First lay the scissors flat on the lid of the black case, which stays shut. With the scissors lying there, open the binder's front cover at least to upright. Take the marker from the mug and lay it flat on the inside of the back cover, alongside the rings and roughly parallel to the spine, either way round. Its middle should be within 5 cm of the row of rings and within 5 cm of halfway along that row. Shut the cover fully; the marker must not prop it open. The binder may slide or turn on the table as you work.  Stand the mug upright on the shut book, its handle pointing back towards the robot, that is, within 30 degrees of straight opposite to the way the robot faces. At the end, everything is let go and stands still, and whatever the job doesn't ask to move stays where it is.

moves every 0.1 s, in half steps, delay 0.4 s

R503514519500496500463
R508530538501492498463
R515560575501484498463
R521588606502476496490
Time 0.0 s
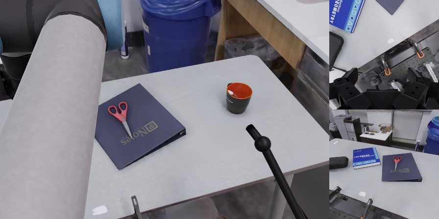C543 R441618370501600498597498474085

R528610632502470496471
R531626651502466496485
R534634661502464496500
R536640666502464494500
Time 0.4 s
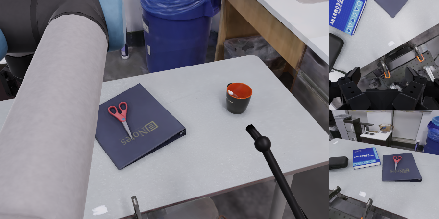C543 R441621374502600499597498478070

R538642667502464494500
R538644667502464494500
R537642669502464494500
R536642670502462494500
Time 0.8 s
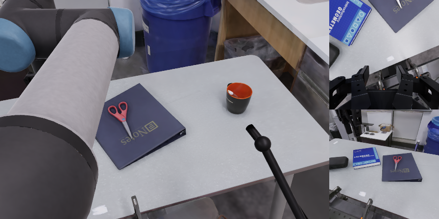C543 R445634392503600500600497491048

R536642670502462494500
R536642670502462494500
R538642671502462494500
R538642671500462494500
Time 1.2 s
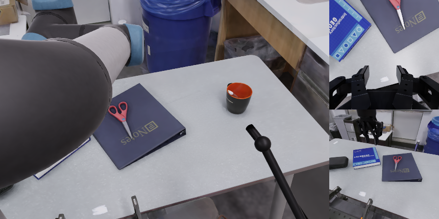C543 R449651412505600502600494506048

R537636664500464494500
R534632659500466494500
R529610629500472494500
R523590602500478496500
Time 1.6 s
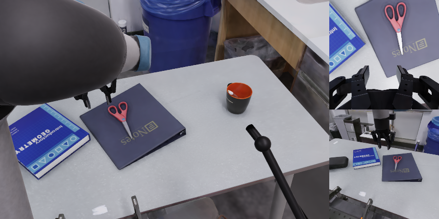C543 R453667433507600505597492522048

R516562567502486496500
R510538539501492498500
R507522520
R505514509
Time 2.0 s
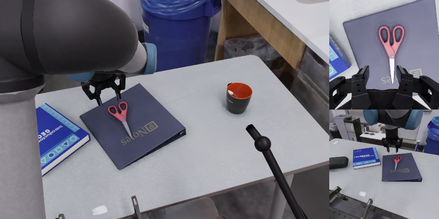C543 R457682452509599506593489535048

R503508503
R504506502
R503506499
R503504499
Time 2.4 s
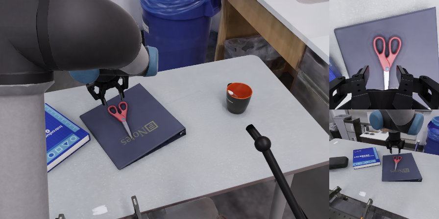C543 R458687458510599507591488540048

hold
hold
hold
hold
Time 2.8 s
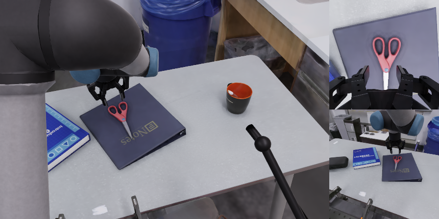C543 R458688459510599507591488540048

R516510483
R534520469
R537554472
R535582478
R526592489
R517596496
R512578498
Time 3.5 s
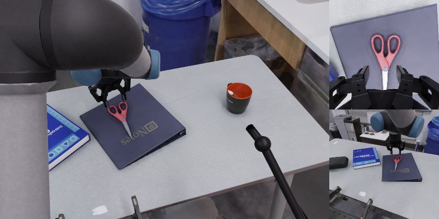C543 R460690457510599507591488540048

R507560499
R503540499
R501524498
R501514498498500499460
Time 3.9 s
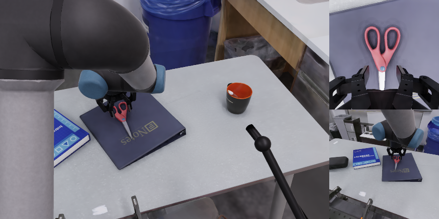C543 R464699456510599507591488540048

R499508497498500499460
R499506497498500499460
R498504499
R498502499500500500460
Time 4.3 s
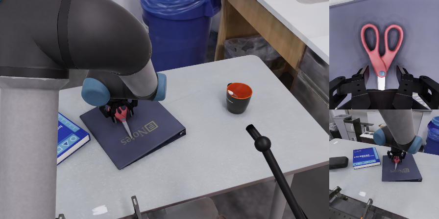C543 R465705456510599507591488540048

R497500501500500500472
R498500499500500500472
R498500499500500500472
R492476494
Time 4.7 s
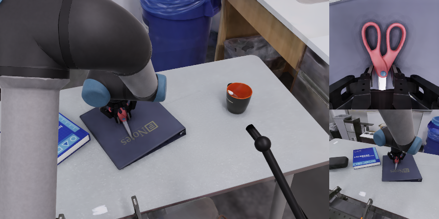C543 R465706456510599507591488540028

R485452489
R447428465501512503490
R413406443502526505490
R374408416501540507490
R348414397503552508490
R330428383503558510490
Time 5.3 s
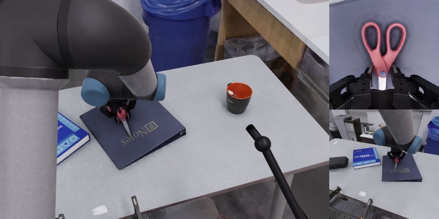C543 R464704455510599506591488540028

R320440374503562510490
R315450370503564510490
R312458367501566509490
R311464366501566509490
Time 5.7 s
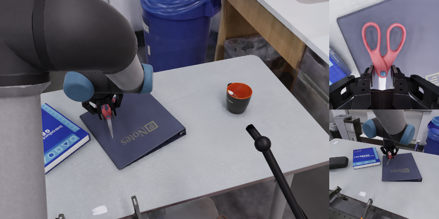C543 R451694447509599505596490526028

R309470364501568509490
R309474364499568508490
R309476364500566506490
R309478364500566506490
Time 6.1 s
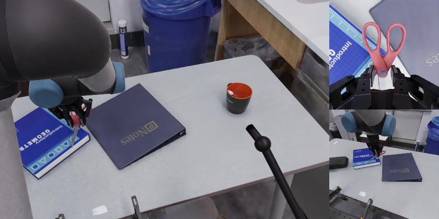C543 R429689432506600504600494500028

R309480364500566506490
R309484364500566506490
R309484365499566508490
R315488372499560508490
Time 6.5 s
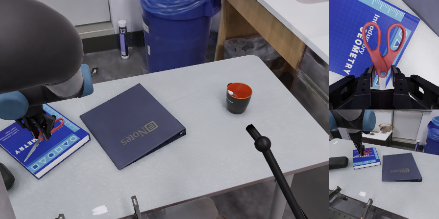C543 R406686416504600502596497472028

R322492375498554506490
R354502397498538504490
R383508417499524502490
R422508447499514502490
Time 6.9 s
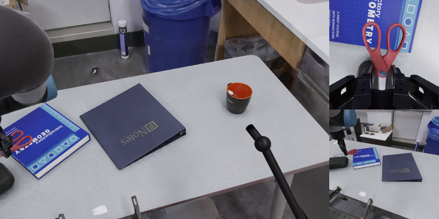C543 R383685400502600501584499446028

R453506468499506502490
R475502483
R486500492
R493498497
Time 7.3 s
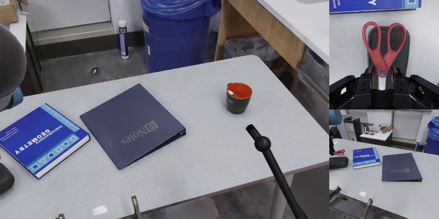C543 R365685387501600500574500432028

R494496500
R496496500
R497496501
hold
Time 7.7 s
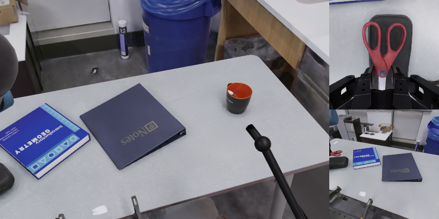C543 R361686384500600500572499431027

hold
hold
R509518493500502500490
R517538485500506500490
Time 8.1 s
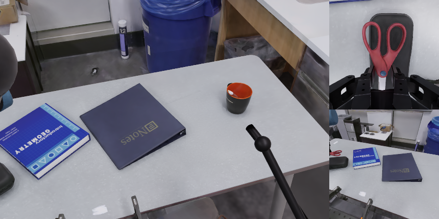C543 R361685384500600500572500431027

R523556481500506500490
R527568476501508498490
R524564479501506498490
R519556486
R513540490
R509528493
R509518495498502499519
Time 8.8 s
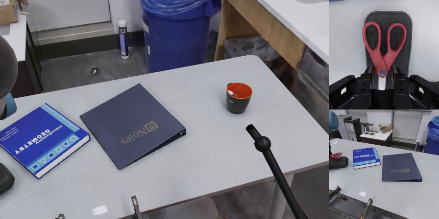C543 R362690382499600500571501429027

R506512496498500499519
R506508496498500499519
R506508496498500499519
R505506498498500499519
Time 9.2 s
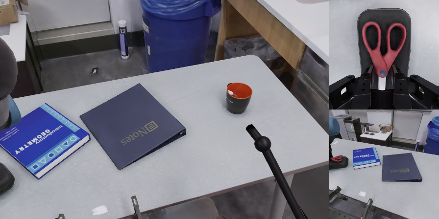C543 R363695381500600501570501428027

R505506498500500500505
R503504499
hold
hold
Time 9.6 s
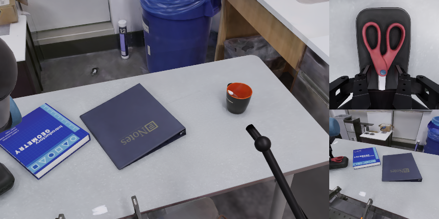C543 R364696381500600500570500428044

hold
hold
hold
hold
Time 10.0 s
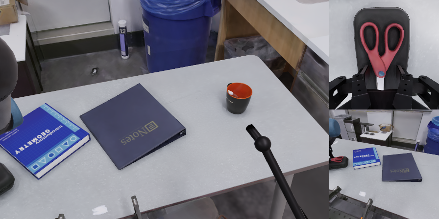C543 R364696380500600500570500428046

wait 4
R500472500500500500486
R500448500500500500486
R541430521500500500486
R580418542
R626424567500488500493
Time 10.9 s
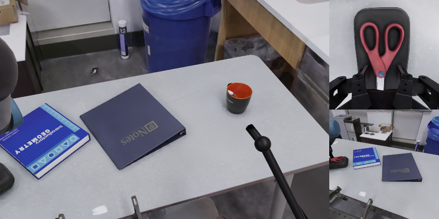C543 R364696380500600500570500428046

R661436581500476500500
R683448590500462500500
R695458595499452502500
R700466597497448501500
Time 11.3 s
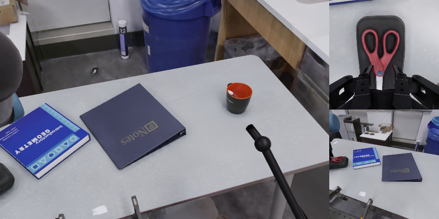C543 R366691381500600500570500428032

R702470598497444501500
R705474597497444501500
R705476597499442502500
R706478598499442502500
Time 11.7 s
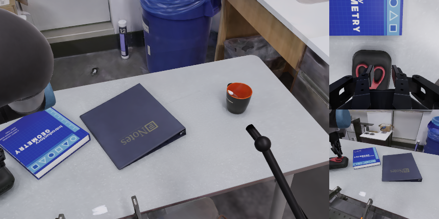C543 R388683393500600500579500439032

R706480598499442502500
R706482598499442502500
R706482599499442502500
R706484599499442502500
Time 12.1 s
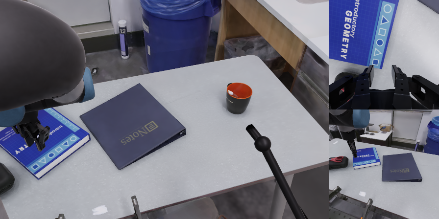C543 R413680406500600499591500459032

R706486599498442504500
R706488599498442504500
R708490600498442504500
R707490602498442504500
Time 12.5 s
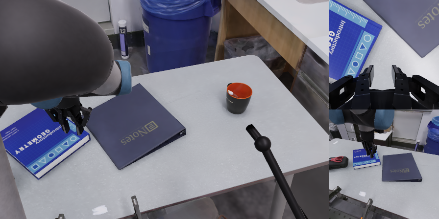C543 R437678417499600498598500482032

R707492602499442502500
R707492602499442502500
R708494600501442503500
R708496600500442504500
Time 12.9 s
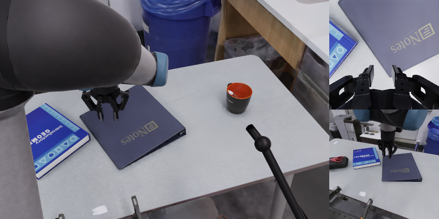C543 R462677430499600497600502507032

R708496600500442504500
R708498600498442504500
R708500600498442504500
R708500600498442504500
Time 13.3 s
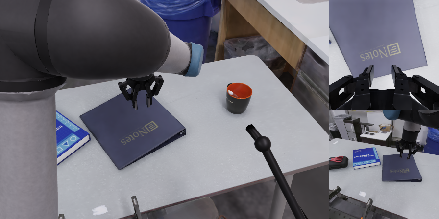C543 R483676441498600497596502528032

R708502600498442504500
R708504600500442504500
R708504600500442504500
R706508599500442504500
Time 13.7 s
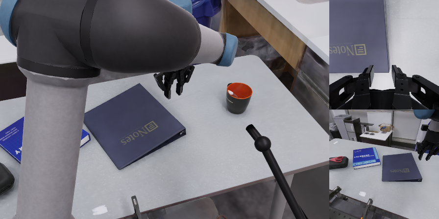C543 R511675454498600496585504553032

R706510599500442504500
R699512594501454503500
R692516591499466502500
R658518573500480500500
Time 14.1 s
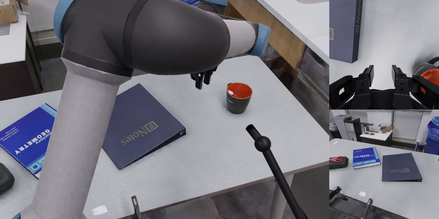C543 R535675467497600495569505572032

R625522558500490500500
R583518536
R550514520
R527508509
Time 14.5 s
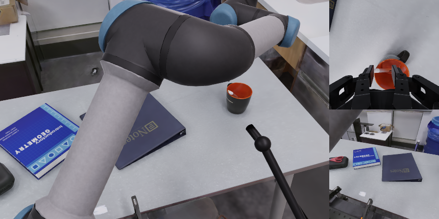C543 R556676478497600495554506584032

R514506503
R506504500
hold
hold
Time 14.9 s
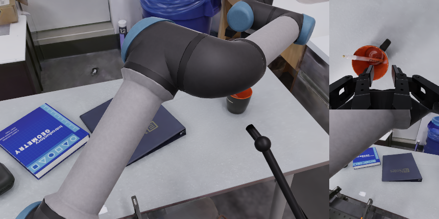C543 R571678485497600495551506586032

R496498498
R496498498
R496498498
R496496498
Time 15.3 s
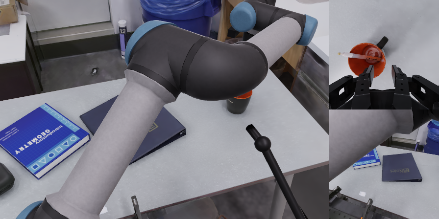C543 R573679485497600495551506586032

R497494501
R497494501
R499494502
R499496502
R499496502
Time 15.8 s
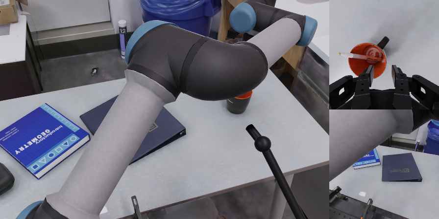C543 R572680485497600494551507586032

hold
hold
hold
R501520503
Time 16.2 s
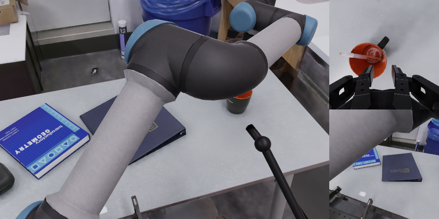C543 R572679485497600495551506586032

R502538505
R501558507500502500500
R501576507
R499582502
R498584499
R497574497
R497564497
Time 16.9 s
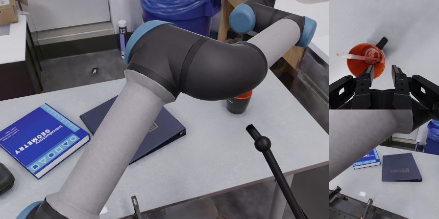C543 R572680485497600495551505586032

R497548497
R497536497
R498528495497500501468
R498522495497500501468
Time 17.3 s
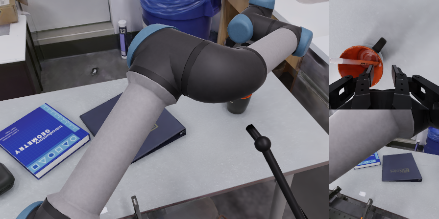C543 R573688486497600496551505586032

R498518495497500501468
R499514497
R499508497499500502476
R500502500500500500491
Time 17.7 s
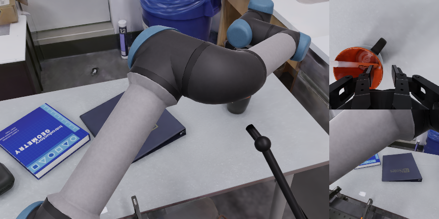C543 R572692486497600495552505586032

R500496500500500500494
R500496500500500500494
R500496500500500500494
hold
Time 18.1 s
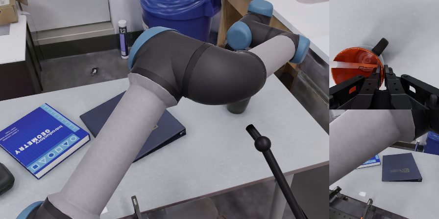C543 R572694486497600495552506585005

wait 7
R489476495
R480454492
R437434479500506500494
R403414469500512500494
R367412456501538498494
R342416448502560494494
R326426444503580493494
R317436440503592493494
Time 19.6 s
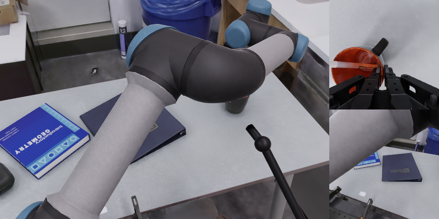C543 R569692484497600494552507585005

R313444439503598493494
R311452438505602493494
R310456437505602493494
R310460437505604493494
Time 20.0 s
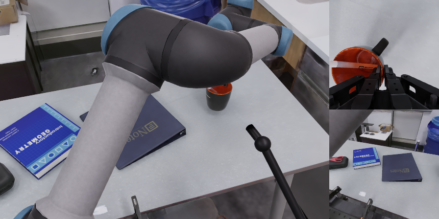C543 R551684478497600494569507572005

R310464437505604493494
R310466437504604495494
R310468437504604495494
R310470437506604496494
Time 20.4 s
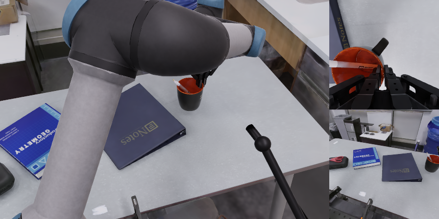C543 R531681472497600495590505543005

R307472438506604496494
R307474438506604496494
R307474438506604496494
R308476436505604498494
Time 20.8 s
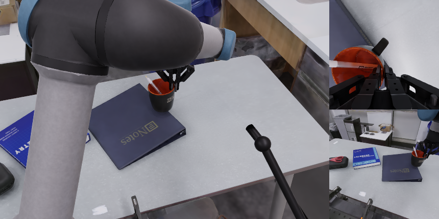C543 R508678464498600497600502501005

R310476437507604499494
R310478437507604499494
R310478437507604499494
R309480439507604499494
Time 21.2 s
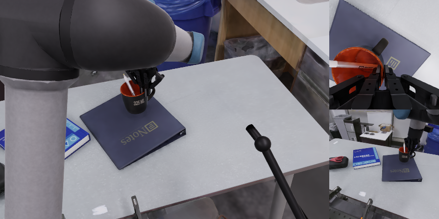C543 R485677456499600499591500458005

R307480438507604499494
R307482438509604499494
R308482436508604501494
R308484436508604501494
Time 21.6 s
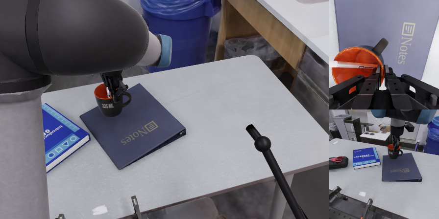C543 R459676447500600500560500420005

R308484436508604501494
R307486438509604504495
R311488440507592503495
R316492442507578503495
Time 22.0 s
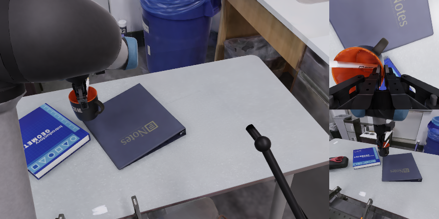C543 R436675439501600502521502402005

R347498452506554502495
R375502462506534502495
R417500477504518502495
R448498490504508502495
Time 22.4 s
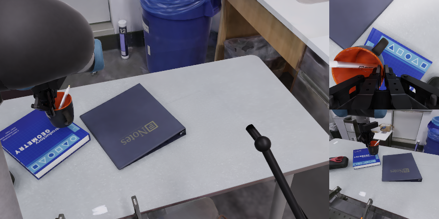C543 R413675431502600504479504402005

R473494498
R486490503
R493488506
R495488507
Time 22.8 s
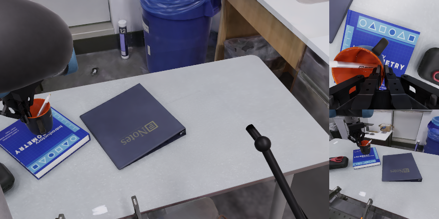C543 R397677426503600504462505408005

R497488507
R498490506
R498492504
R499494502
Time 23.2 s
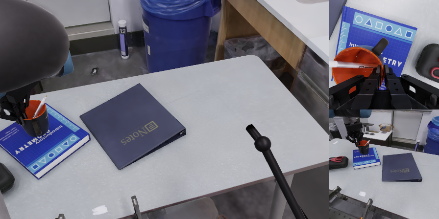C543 R395677425502600505461505408005

R500496500
hold
hold
hold
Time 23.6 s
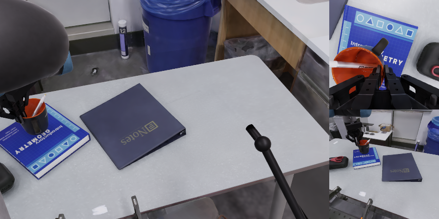C543 R394676426502600506461506408005

hold
hold
hold
R503522499
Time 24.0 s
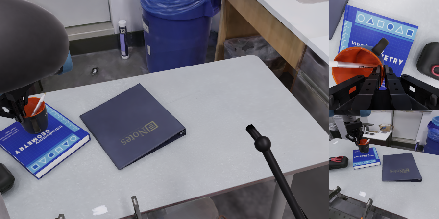C543 R394675426502600506461506408005

R503542497
R503554497
R503562497
R503556497
R503548499
R503536499
R503526499
R503518499498500499525
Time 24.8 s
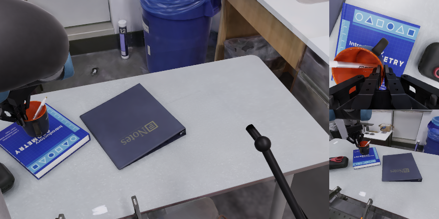C543 R394679426502600506461507408005

R503514499498500499525
R503510499498500499525
R503506499498500499525
R503502499498500499519
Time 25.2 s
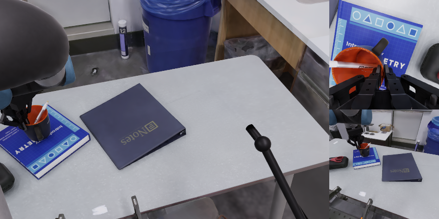C543 R394684426502600506461507408005

R501500498500502500505
hold
hold
hold
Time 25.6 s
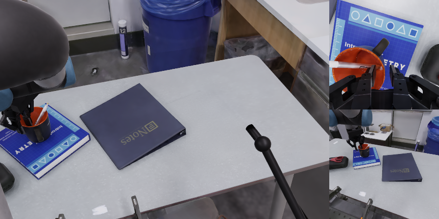C543 R394685426502600506461506408025

hold
hold
hold
R499496502
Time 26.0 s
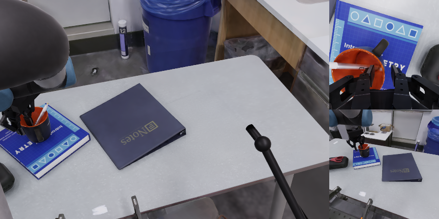C543 R394686425502600505461506408030

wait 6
R500476500
R500452500
R500424526499508493500
R501402550498516488500
R516410597500538474500
R529424635503558460500
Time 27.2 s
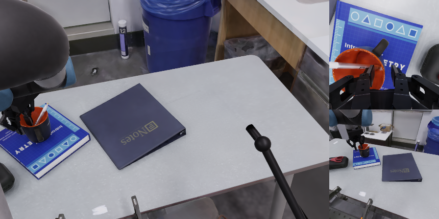C543 R395685425502600506460506408030

R553454662508576449500
R572482677511586442500
R594510677519590439500
R609530672524590436500
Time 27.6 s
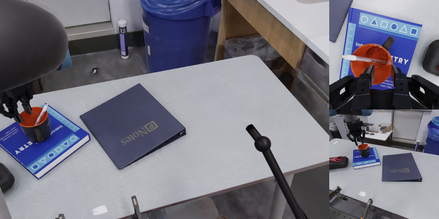C543 R395675431507600505454508411030

R624550661532588433500
R634566654536586433500
R640580644543584431500
R644590635548580431500
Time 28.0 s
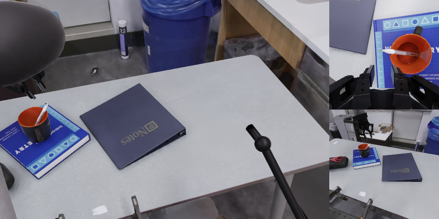C543 R403670452531595503431525432030

R646602625555576430500
R646610618559570429500
R641616605549554442500
R634620594540540456500
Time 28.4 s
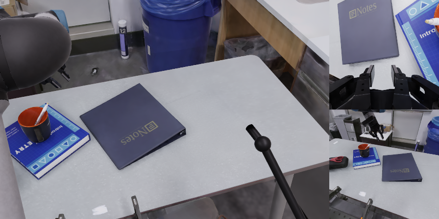C543 R418677471557582500423553465030

R612604570527524472500
R592590551515514485500
R563564530507508492500
R539544516502504494500
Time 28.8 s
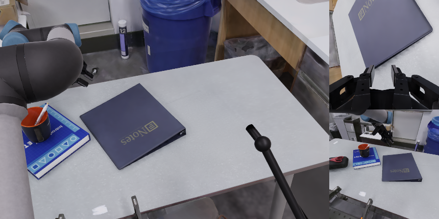C543 R435688485577564497436577501030

R523528507
R512518503
R506514500
R504512500
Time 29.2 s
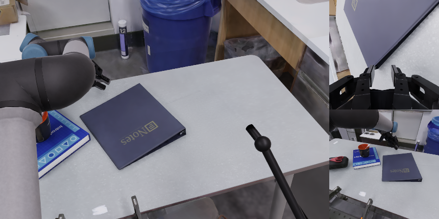C543 R446697492582557496444582513030

R503510499
R503508499
R503504499
hold
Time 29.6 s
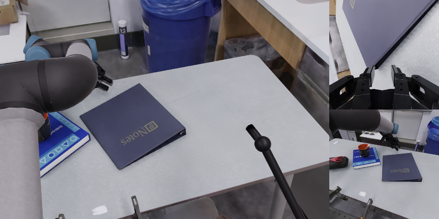C543 R448700493583556496445582513030

hold
hold
hold
R512508496
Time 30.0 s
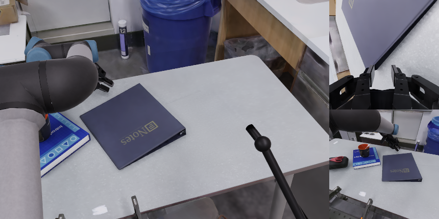C543 R448701493583556495445583513030

R529518492
R544522492
R555520492
R559510494
R559502494
R554496496
R547496496
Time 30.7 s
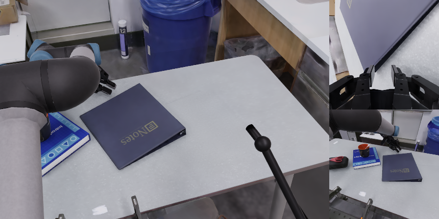C543 R451704493583556495445583513030

R540496497
R535496499
R524494499
R517494501
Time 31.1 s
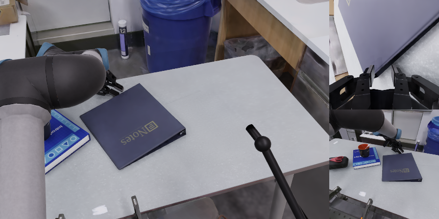C543 R458706492583556495445583513030

R509492499502500501470
R504488500502500501470
R500486500497498507470
R494482500492496514490
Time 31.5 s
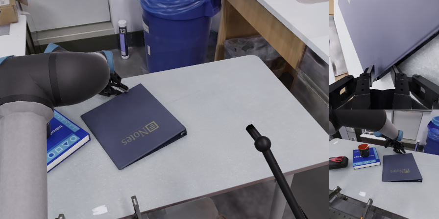C543 R462706491583556495445583513030

R492482499488494519478
R490482498485494520482
R492486499489496515482
R494490500493496512482
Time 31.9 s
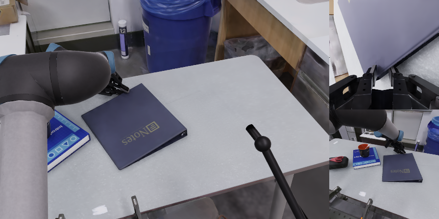C543 R463706491582556495444582513020

R494492500497498507490
R496494500
R496496498
R496496498
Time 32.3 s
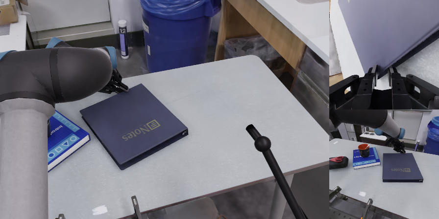C543 R463704491578562494439579507018

R496496498
R496498498
hold
hold
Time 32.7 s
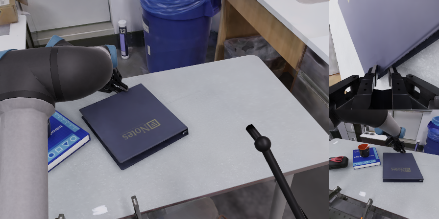C543 R462704491577563494437578506018

hold
hold
hold
R500492494493490506490
R501484487487478512490
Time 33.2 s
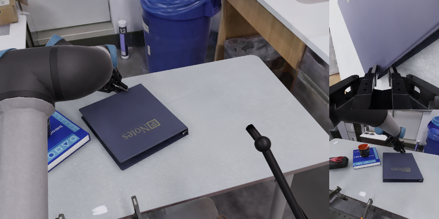C543 R462703491577564494437577506018

R508474469473454517490
R517466453466434521490
R533462436461414516490
R546460426459402511490
R566460419460392503490
R580462416462388497490
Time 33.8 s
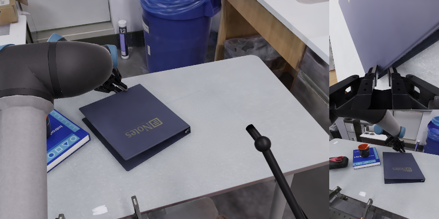C543 R462702490575566496434575500017

R597462416465384490485
R611462418467380485486
R625462426470378477487
R638460431475374472488
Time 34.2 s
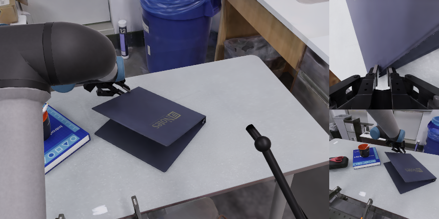C543 R466698481568572513437566459014

R645458443477370467489
R650456451480368459490
R619448478472376452491
R585442503463384442491
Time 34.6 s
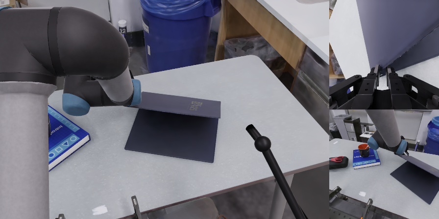C543 R478694473560573533466560428011

R546446525441410439493
R514454545420438437495
R492468557403464436500
R475476566395482435500
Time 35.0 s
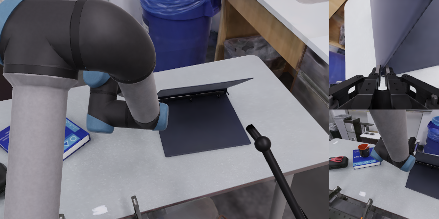C543 R492689468547571552511555417006

R467486569391490434500
R462496571390492436496
R457518573391476445496
R456536577392460458496
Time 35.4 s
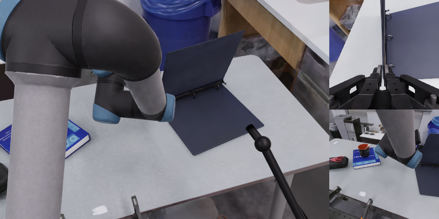C543 R495685472550574546547521414004

R457558573387456469496
R462578567384458476496
R471584551389470476495
R477586536396480475494
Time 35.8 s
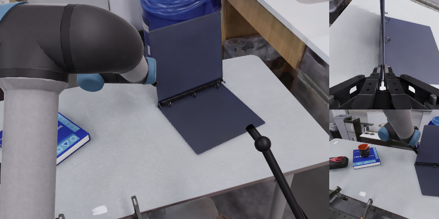C543 R492685479566573518550476417004

R485574520416488474493
R491562511433494475492
R496544505456496482492
R497530501473498487491
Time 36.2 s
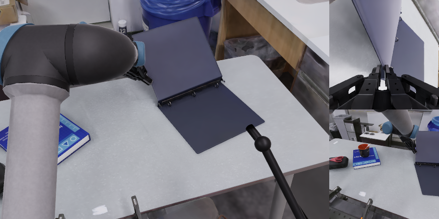C543 R487691488574568497556436447007

R500520500483500493528
R501514498491500496528
R501512498494500498528
R501510498498500499528
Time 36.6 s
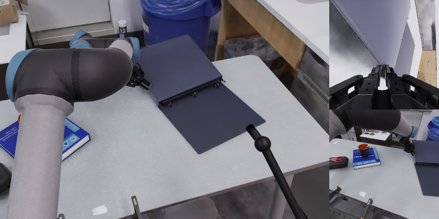C543 R485699491581556479550417475009

R500508500498500499523
R500504500501500498509
hold
hold
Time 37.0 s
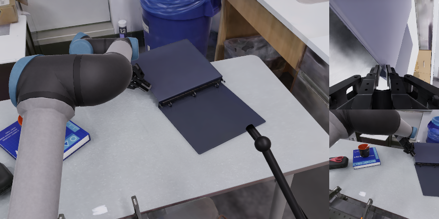C543 R485701491582552476548415480020

hold
hold
hold
hold
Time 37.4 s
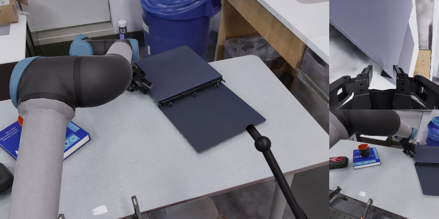C543 R485702491582551476548414481036

hold
R491496496
R484496491
R472492484
R462488478
R462482478
R463476480
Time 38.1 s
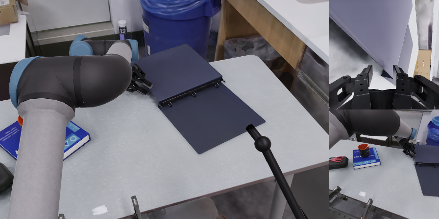C543 R485702491583551476547414480036

R472480484
R482484491
R489488495
R494492498
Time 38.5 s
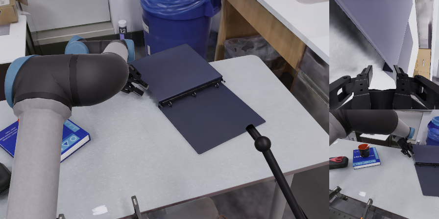C543 R481701489583551476547414480036

R498492499
R498494499
R500494500
R500496500
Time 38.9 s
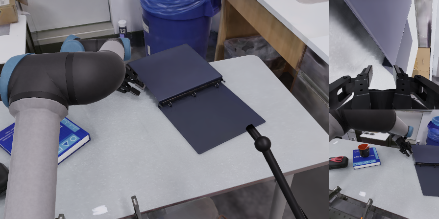C543 R478700487583551476547414480036

hold
hold
hold
hold
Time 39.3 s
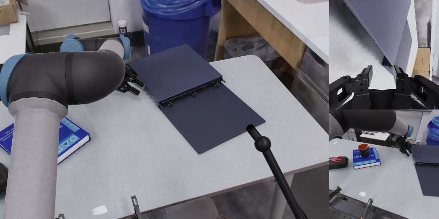C543 R478699487582551476547414480036

hold
R494478500500500500487
R485456500500500500487
R460420481508500506487
R436390465517502511490
R407376442532504522493
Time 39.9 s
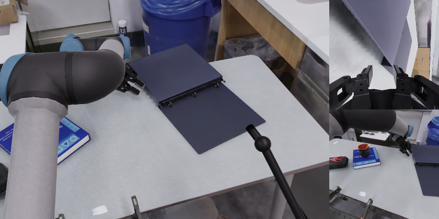C543 R478699487582551476547414480036

R386370425542506530500
R366376411550510536500
R353384401553512539500
R342400394555514540500
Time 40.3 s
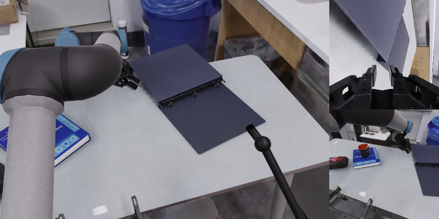C543 R475693486582552476548415479023

R334412389556514542500
R329430385555516544500
R323444382555516546500
R320462379552518547500
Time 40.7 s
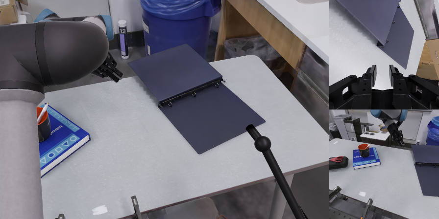C543 R459676475572567486558429461023

R319476378552518547500
R319498378549518548500
R319514378549520550500
R329534385544518546500
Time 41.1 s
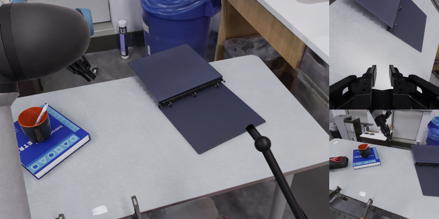C543 R438667462559581499566452443023

R339550391539516542500
R373554414528512531500
R404554435518508520500
R439540458510504513500
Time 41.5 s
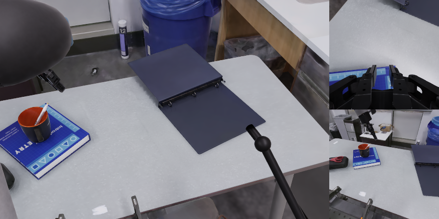C543 R419665449544589512568475431023

R465528475504502506500
R481520488
R492514494
R495510496
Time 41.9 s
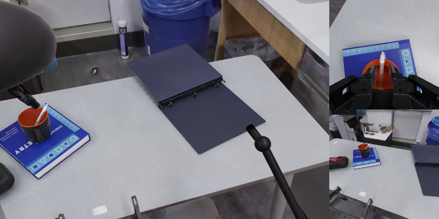C543 R402671437531592523566497425023

R499510497
R498508499
R500506500
R500504500
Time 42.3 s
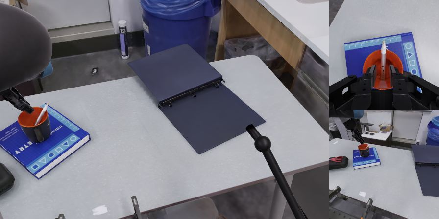C543 R397673434528593525565500424023

hold
hold
hold
hold
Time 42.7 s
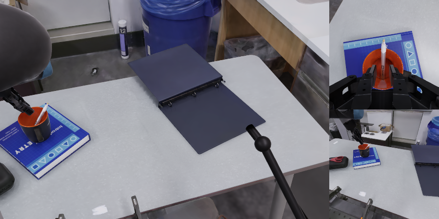C543 R397674434528593524565500424023

R505514504500504500500
R511532509500508500500
R516548513500510500500
R521558517500510500500
R521560517500508500500
R522558515
R519548512
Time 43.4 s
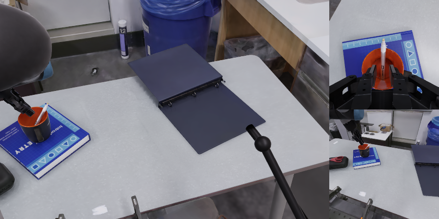C543 R397676434529593524564500423023

R518538509
R512526507
R509516504
R507510503
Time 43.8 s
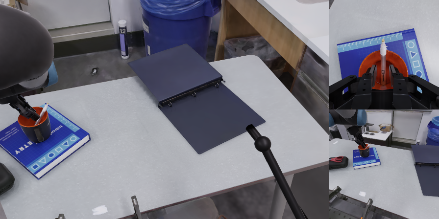C543 R399683436529593523562500421023

R506506502
R506504502500500500477
R506504502500500500477
R504502502500500500477
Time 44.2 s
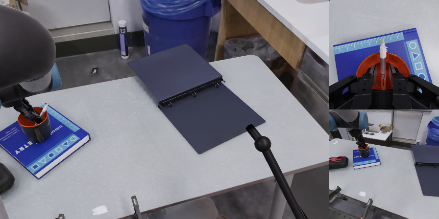C543 R400686437529593523561500421023

R504502500
R503502499500500500485
R503502499500500500490
R501502498500500500490
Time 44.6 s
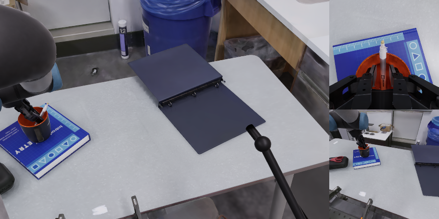C543 R401686437529593523561500421023

R501502498500500500490
R503476499
R506450502
R507418503
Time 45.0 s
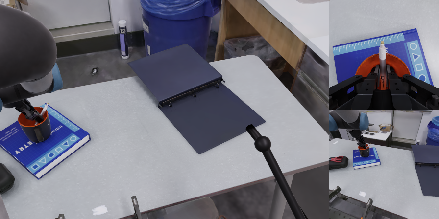C543 R401687437529593523561500421010

R508388506
R519372512
R530364517
R578384532498502506490
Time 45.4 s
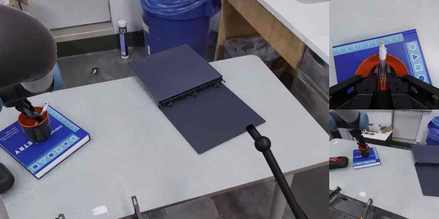C543 R401685437529593523561500421010

R621406547495502511490
R661434560490504520490
R688456568487504527490
R704476571483506532490
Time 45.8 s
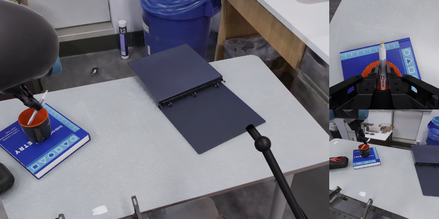C543 R403674438530593523561500421010

R713490572482506534490
R715502571481506535490
R716508573481506535490
R716518573479506537490
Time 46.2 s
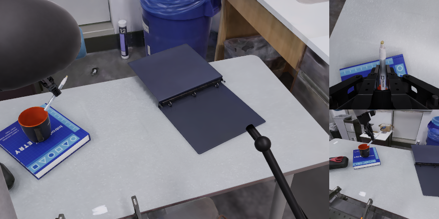C543 R421664445523596518560500420010

R714526575479506537490
R714536575479506537490
R712542574479506537490
R713550572477508534490
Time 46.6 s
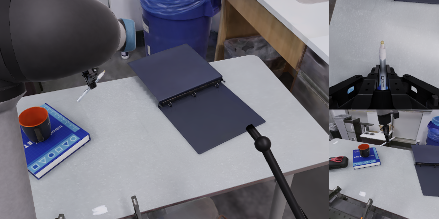C543 R447665454510599509558502419010

R711556571477508534490
R709564570477508534490
R707568570477506536490
R704576571477506536490
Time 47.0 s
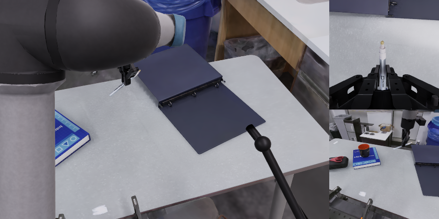C543 R473670463495600500556503417010

R703582570475506535490
R693588566479506530490
R682594562480506527490
R646584549486504518490
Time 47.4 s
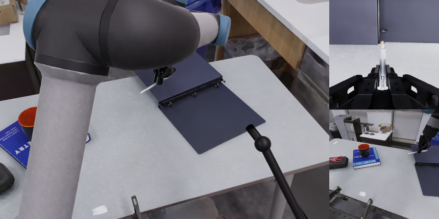C543 R495676470482598491553502415010

R612574537491502511490
R573552523495502507490
R542532513
R521516506
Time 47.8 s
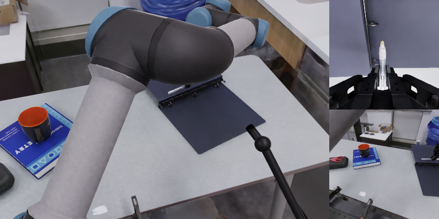C543 R519687479469593482551501414010

R509506504
R503500503
hold
R499496502
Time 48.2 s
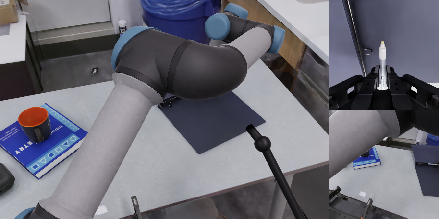C543 R532695483464591479550500413010

R499498502
hold
hold
hold
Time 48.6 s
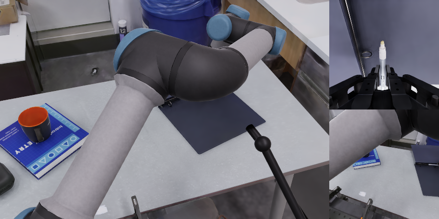C543 R533696483464591479549500413010

hold
R499516502
R498534504500498500490
R498552506
R498566506500496500490
R498560506
R498552506
R498540504
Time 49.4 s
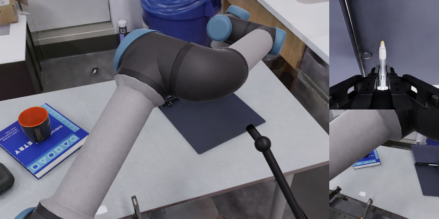C543 R533698483463591479549500413010

R498532504
R497522501
R497514501
R497508501500498500514
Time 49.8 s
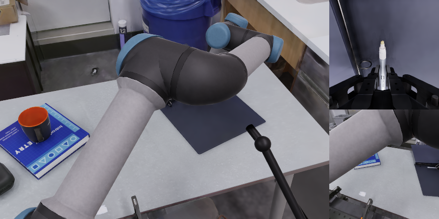C543 R533705484464591479550500414010

R498506499500498500507
R498504499500498500507
R498502499500498500507
R498502499500498500506
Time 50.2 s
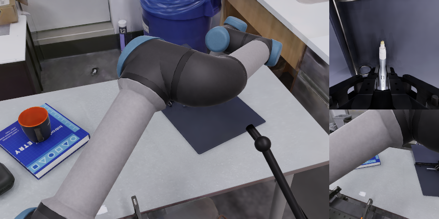C543 R533707484464591479550500414010

hold
hold
hold
hold
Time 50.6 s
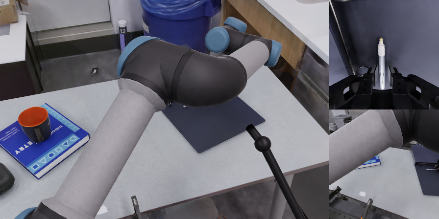C543 R533708484464591479551500414019

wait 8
R500474500
R500446500
R484416502506490490505
R470388505515480480505
R442390509525462460505
R417398512534444445505
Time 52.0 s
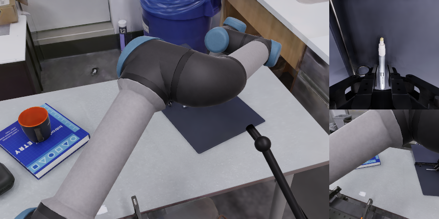C543 R533708484464591478552500414017

R398418512536430433500
R384432513536422424500
R377446515530418417500
R373456515523416412500
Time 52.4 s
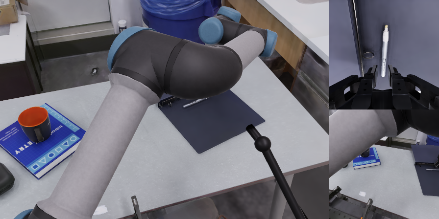C543 R530699484469593479556500417020

R368464515516418409500
R367472515507418408500
R367480515498422404500
R365486514493424402500
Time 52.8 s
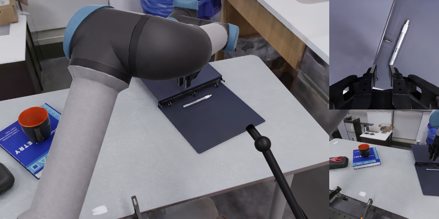C543 R516691486506599490579489439022

R365496514484430401500
R365506514479434398500
R364520516476444406500
R364532516475454414500
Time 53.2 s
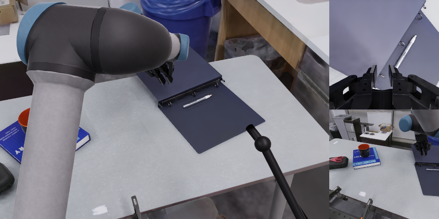C543 R501689487545589502585458468022

R389542517482470439500
R417548518488482461500
R447536513494490478500
R470524509497494490500
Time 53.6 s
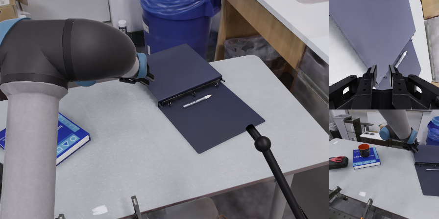C543 R485690489575565513566425494022

R484512507
R491504505
R496500505
R498498504
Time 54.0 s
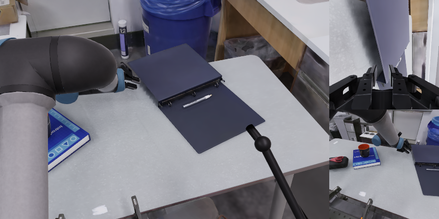C543 R474695491585550518550413505022

R498498504
hold
hold
hold
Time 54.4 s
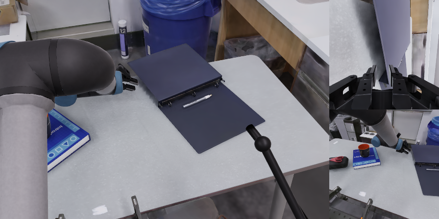C543 R473697491585549518548413506022

hold
hold
R515512506500502500500
R528524511500504500500
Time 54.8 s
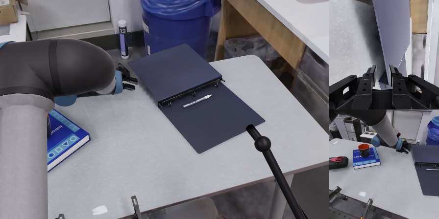C543 R473697492585548519548413506022

R543530516
R556534516
R563526515
R566520514
R560512512
R555508509
R547504506
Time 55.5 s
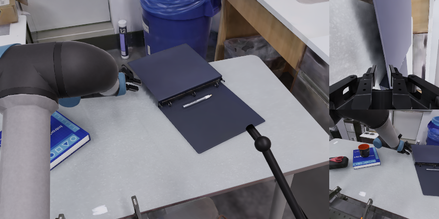C543 R476700493586548518548413505022

R543504507
R531502504
R523502503
R514500502500502500478
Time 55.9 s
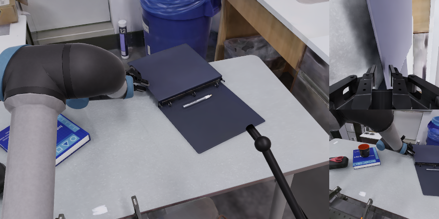C543 R483702495586548518548413505022

R511498500500502500478
R504492500507502503478
R503486499514500508490
R501484498518500509485
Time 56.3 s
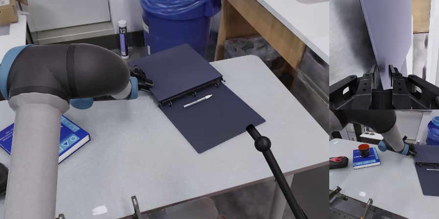C543 R486702495586548518548413505022

R501480498521500513489
R501484498518500509489
R501486498512500507489
R503490499507502505490
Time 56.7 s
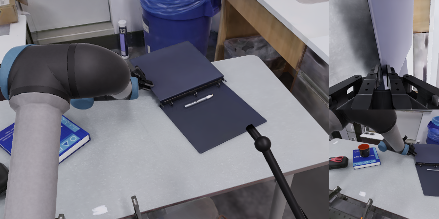C543 R487702495585549518549413503011

R503492499
R503494499
R503494499
R503494499
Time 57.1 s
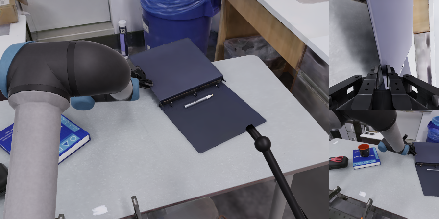C543 R486700495583550522552415497011

R503496499
R503498499
hold
hold
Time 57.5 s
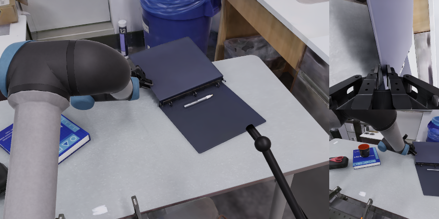C543 R486700495583551522553415496011

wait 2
R501490498514500503490
R502478496527500509490
R505458489553502518490
R508440481575506522490
R512428470595514522490
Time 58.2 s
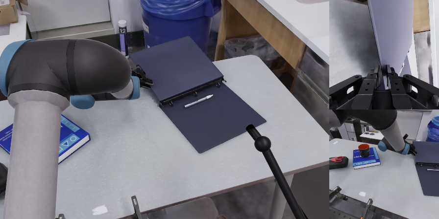C543 R487699495583551522553416496011

R516420461608522521490
R520422450612536516490
R523428443615546515491
R529438434611548524492
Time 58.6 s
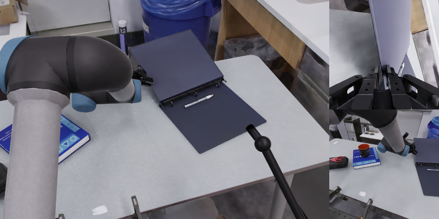C543 R487696494580551530558421480010

R533448429610548532493
R535464426609536545494
R540474423608524553495
R541488422610514558500
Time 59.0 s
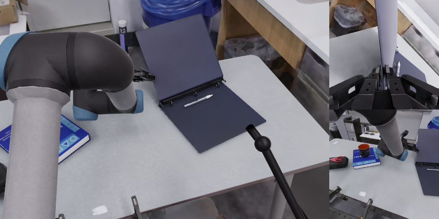C543 R490687488582540541557444441007

R543498422611506563500
R542512424608508564500
R541522426605512565496
R536532433588532571496
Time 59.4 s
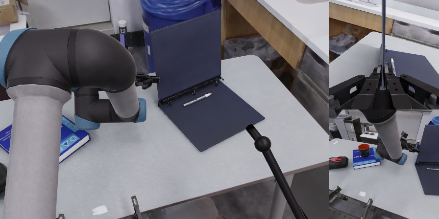C543 R494682480583535544551486415004

R534542438570550576496
R531556446554556589496
R529564451544558598496
R524574458544550604494
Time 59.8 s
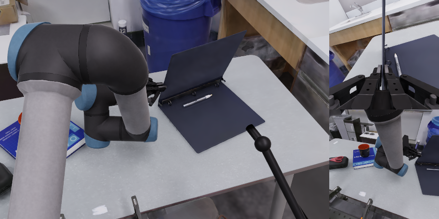C543 R500683471576533556544538419004

R521582463547540608493
R514584471550526598492
R508582480555516587491
R503566486552508569490
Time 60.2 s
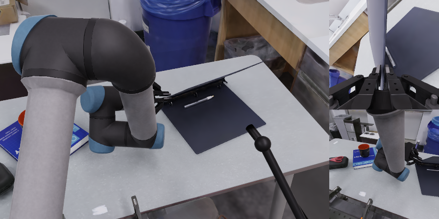C543 R503688465574543552514566426007

R501554492546504551489
R500538496532502533488
R499526497520500519490
R499518497511500511529
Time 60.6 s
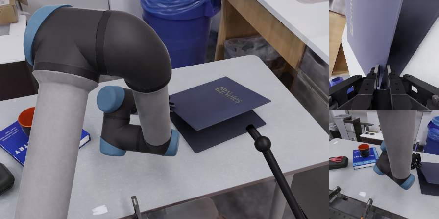C543 R506699461557562554470577444011

R497512497504500506529
R497510497501500503529
R497510497499500502529
R499508497500500500526
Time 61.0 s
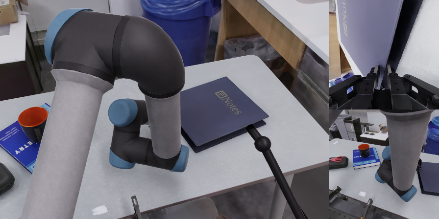C543 R506703460547561563456579457012

R498506499500500500511
hold
hold
hold
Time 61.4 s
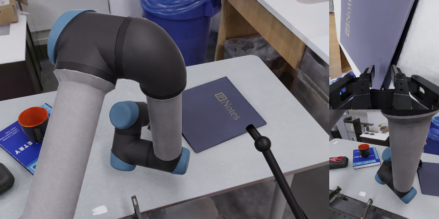C543 R506704460546561564455579458035

hold
hold
hold
hold
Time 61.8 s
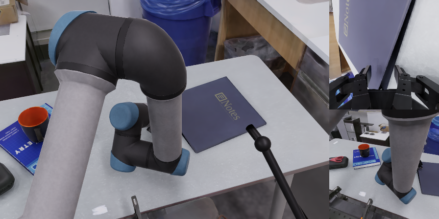C543 R506705460546561564455578458041

R491498496
R484498491
R472496484
R462492478
R460486477
R462478478
R472480484
R483484489
R490488494
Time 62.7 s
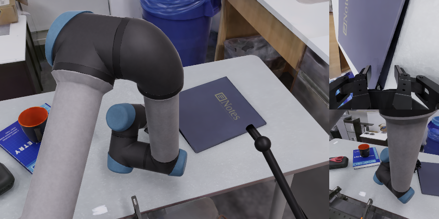C543 R503705458546561564455578458041

R495492496
R497494497
R499496497
hold
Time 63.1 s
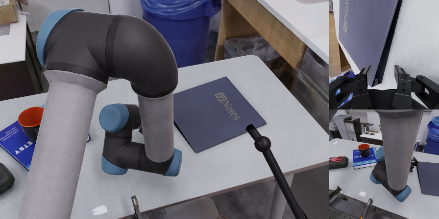C543 R500703456546561564455579458041

hold
hold
hold
hold
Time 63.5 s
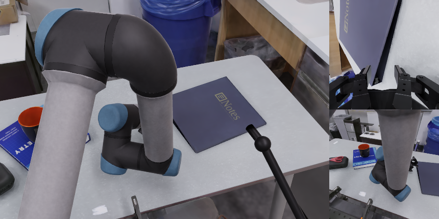C543 R499702456546561564455579458041

hold
R497482497
R494460493
R494428493
R496400494
R497400497
R499408497
R498436499
R498460499
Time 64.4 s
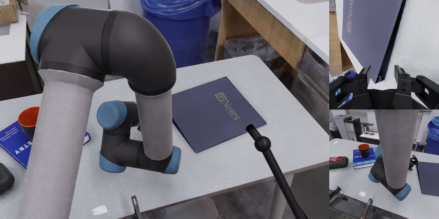C543 R499698455546561564455579458041

R498478499
R500490500
R500496500
hold
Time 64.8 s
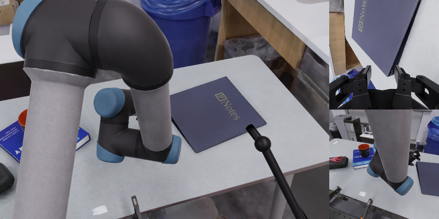C543 R499687455546561564455579458041

hold
hold
hold
hold
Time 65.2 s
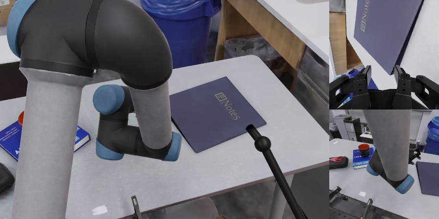C543 R498685455546561564455579458041

hold
hold
hold
hold
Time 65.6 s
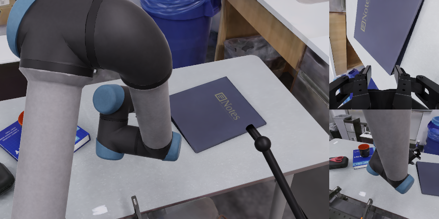C543 R498685455546561564455579458041

hold
hold
hold
hold
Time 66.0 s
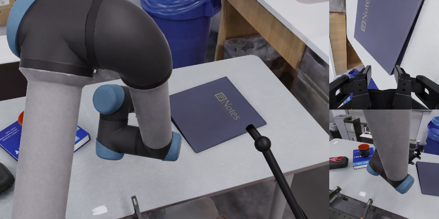C543 R498685455546561564455579458041

hold
hold
hold
hold
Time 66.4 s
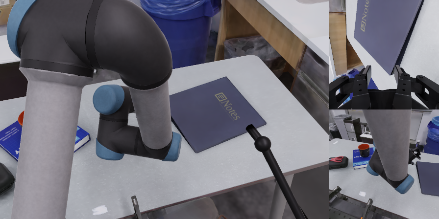C543 R498685455546561564455579458041

done
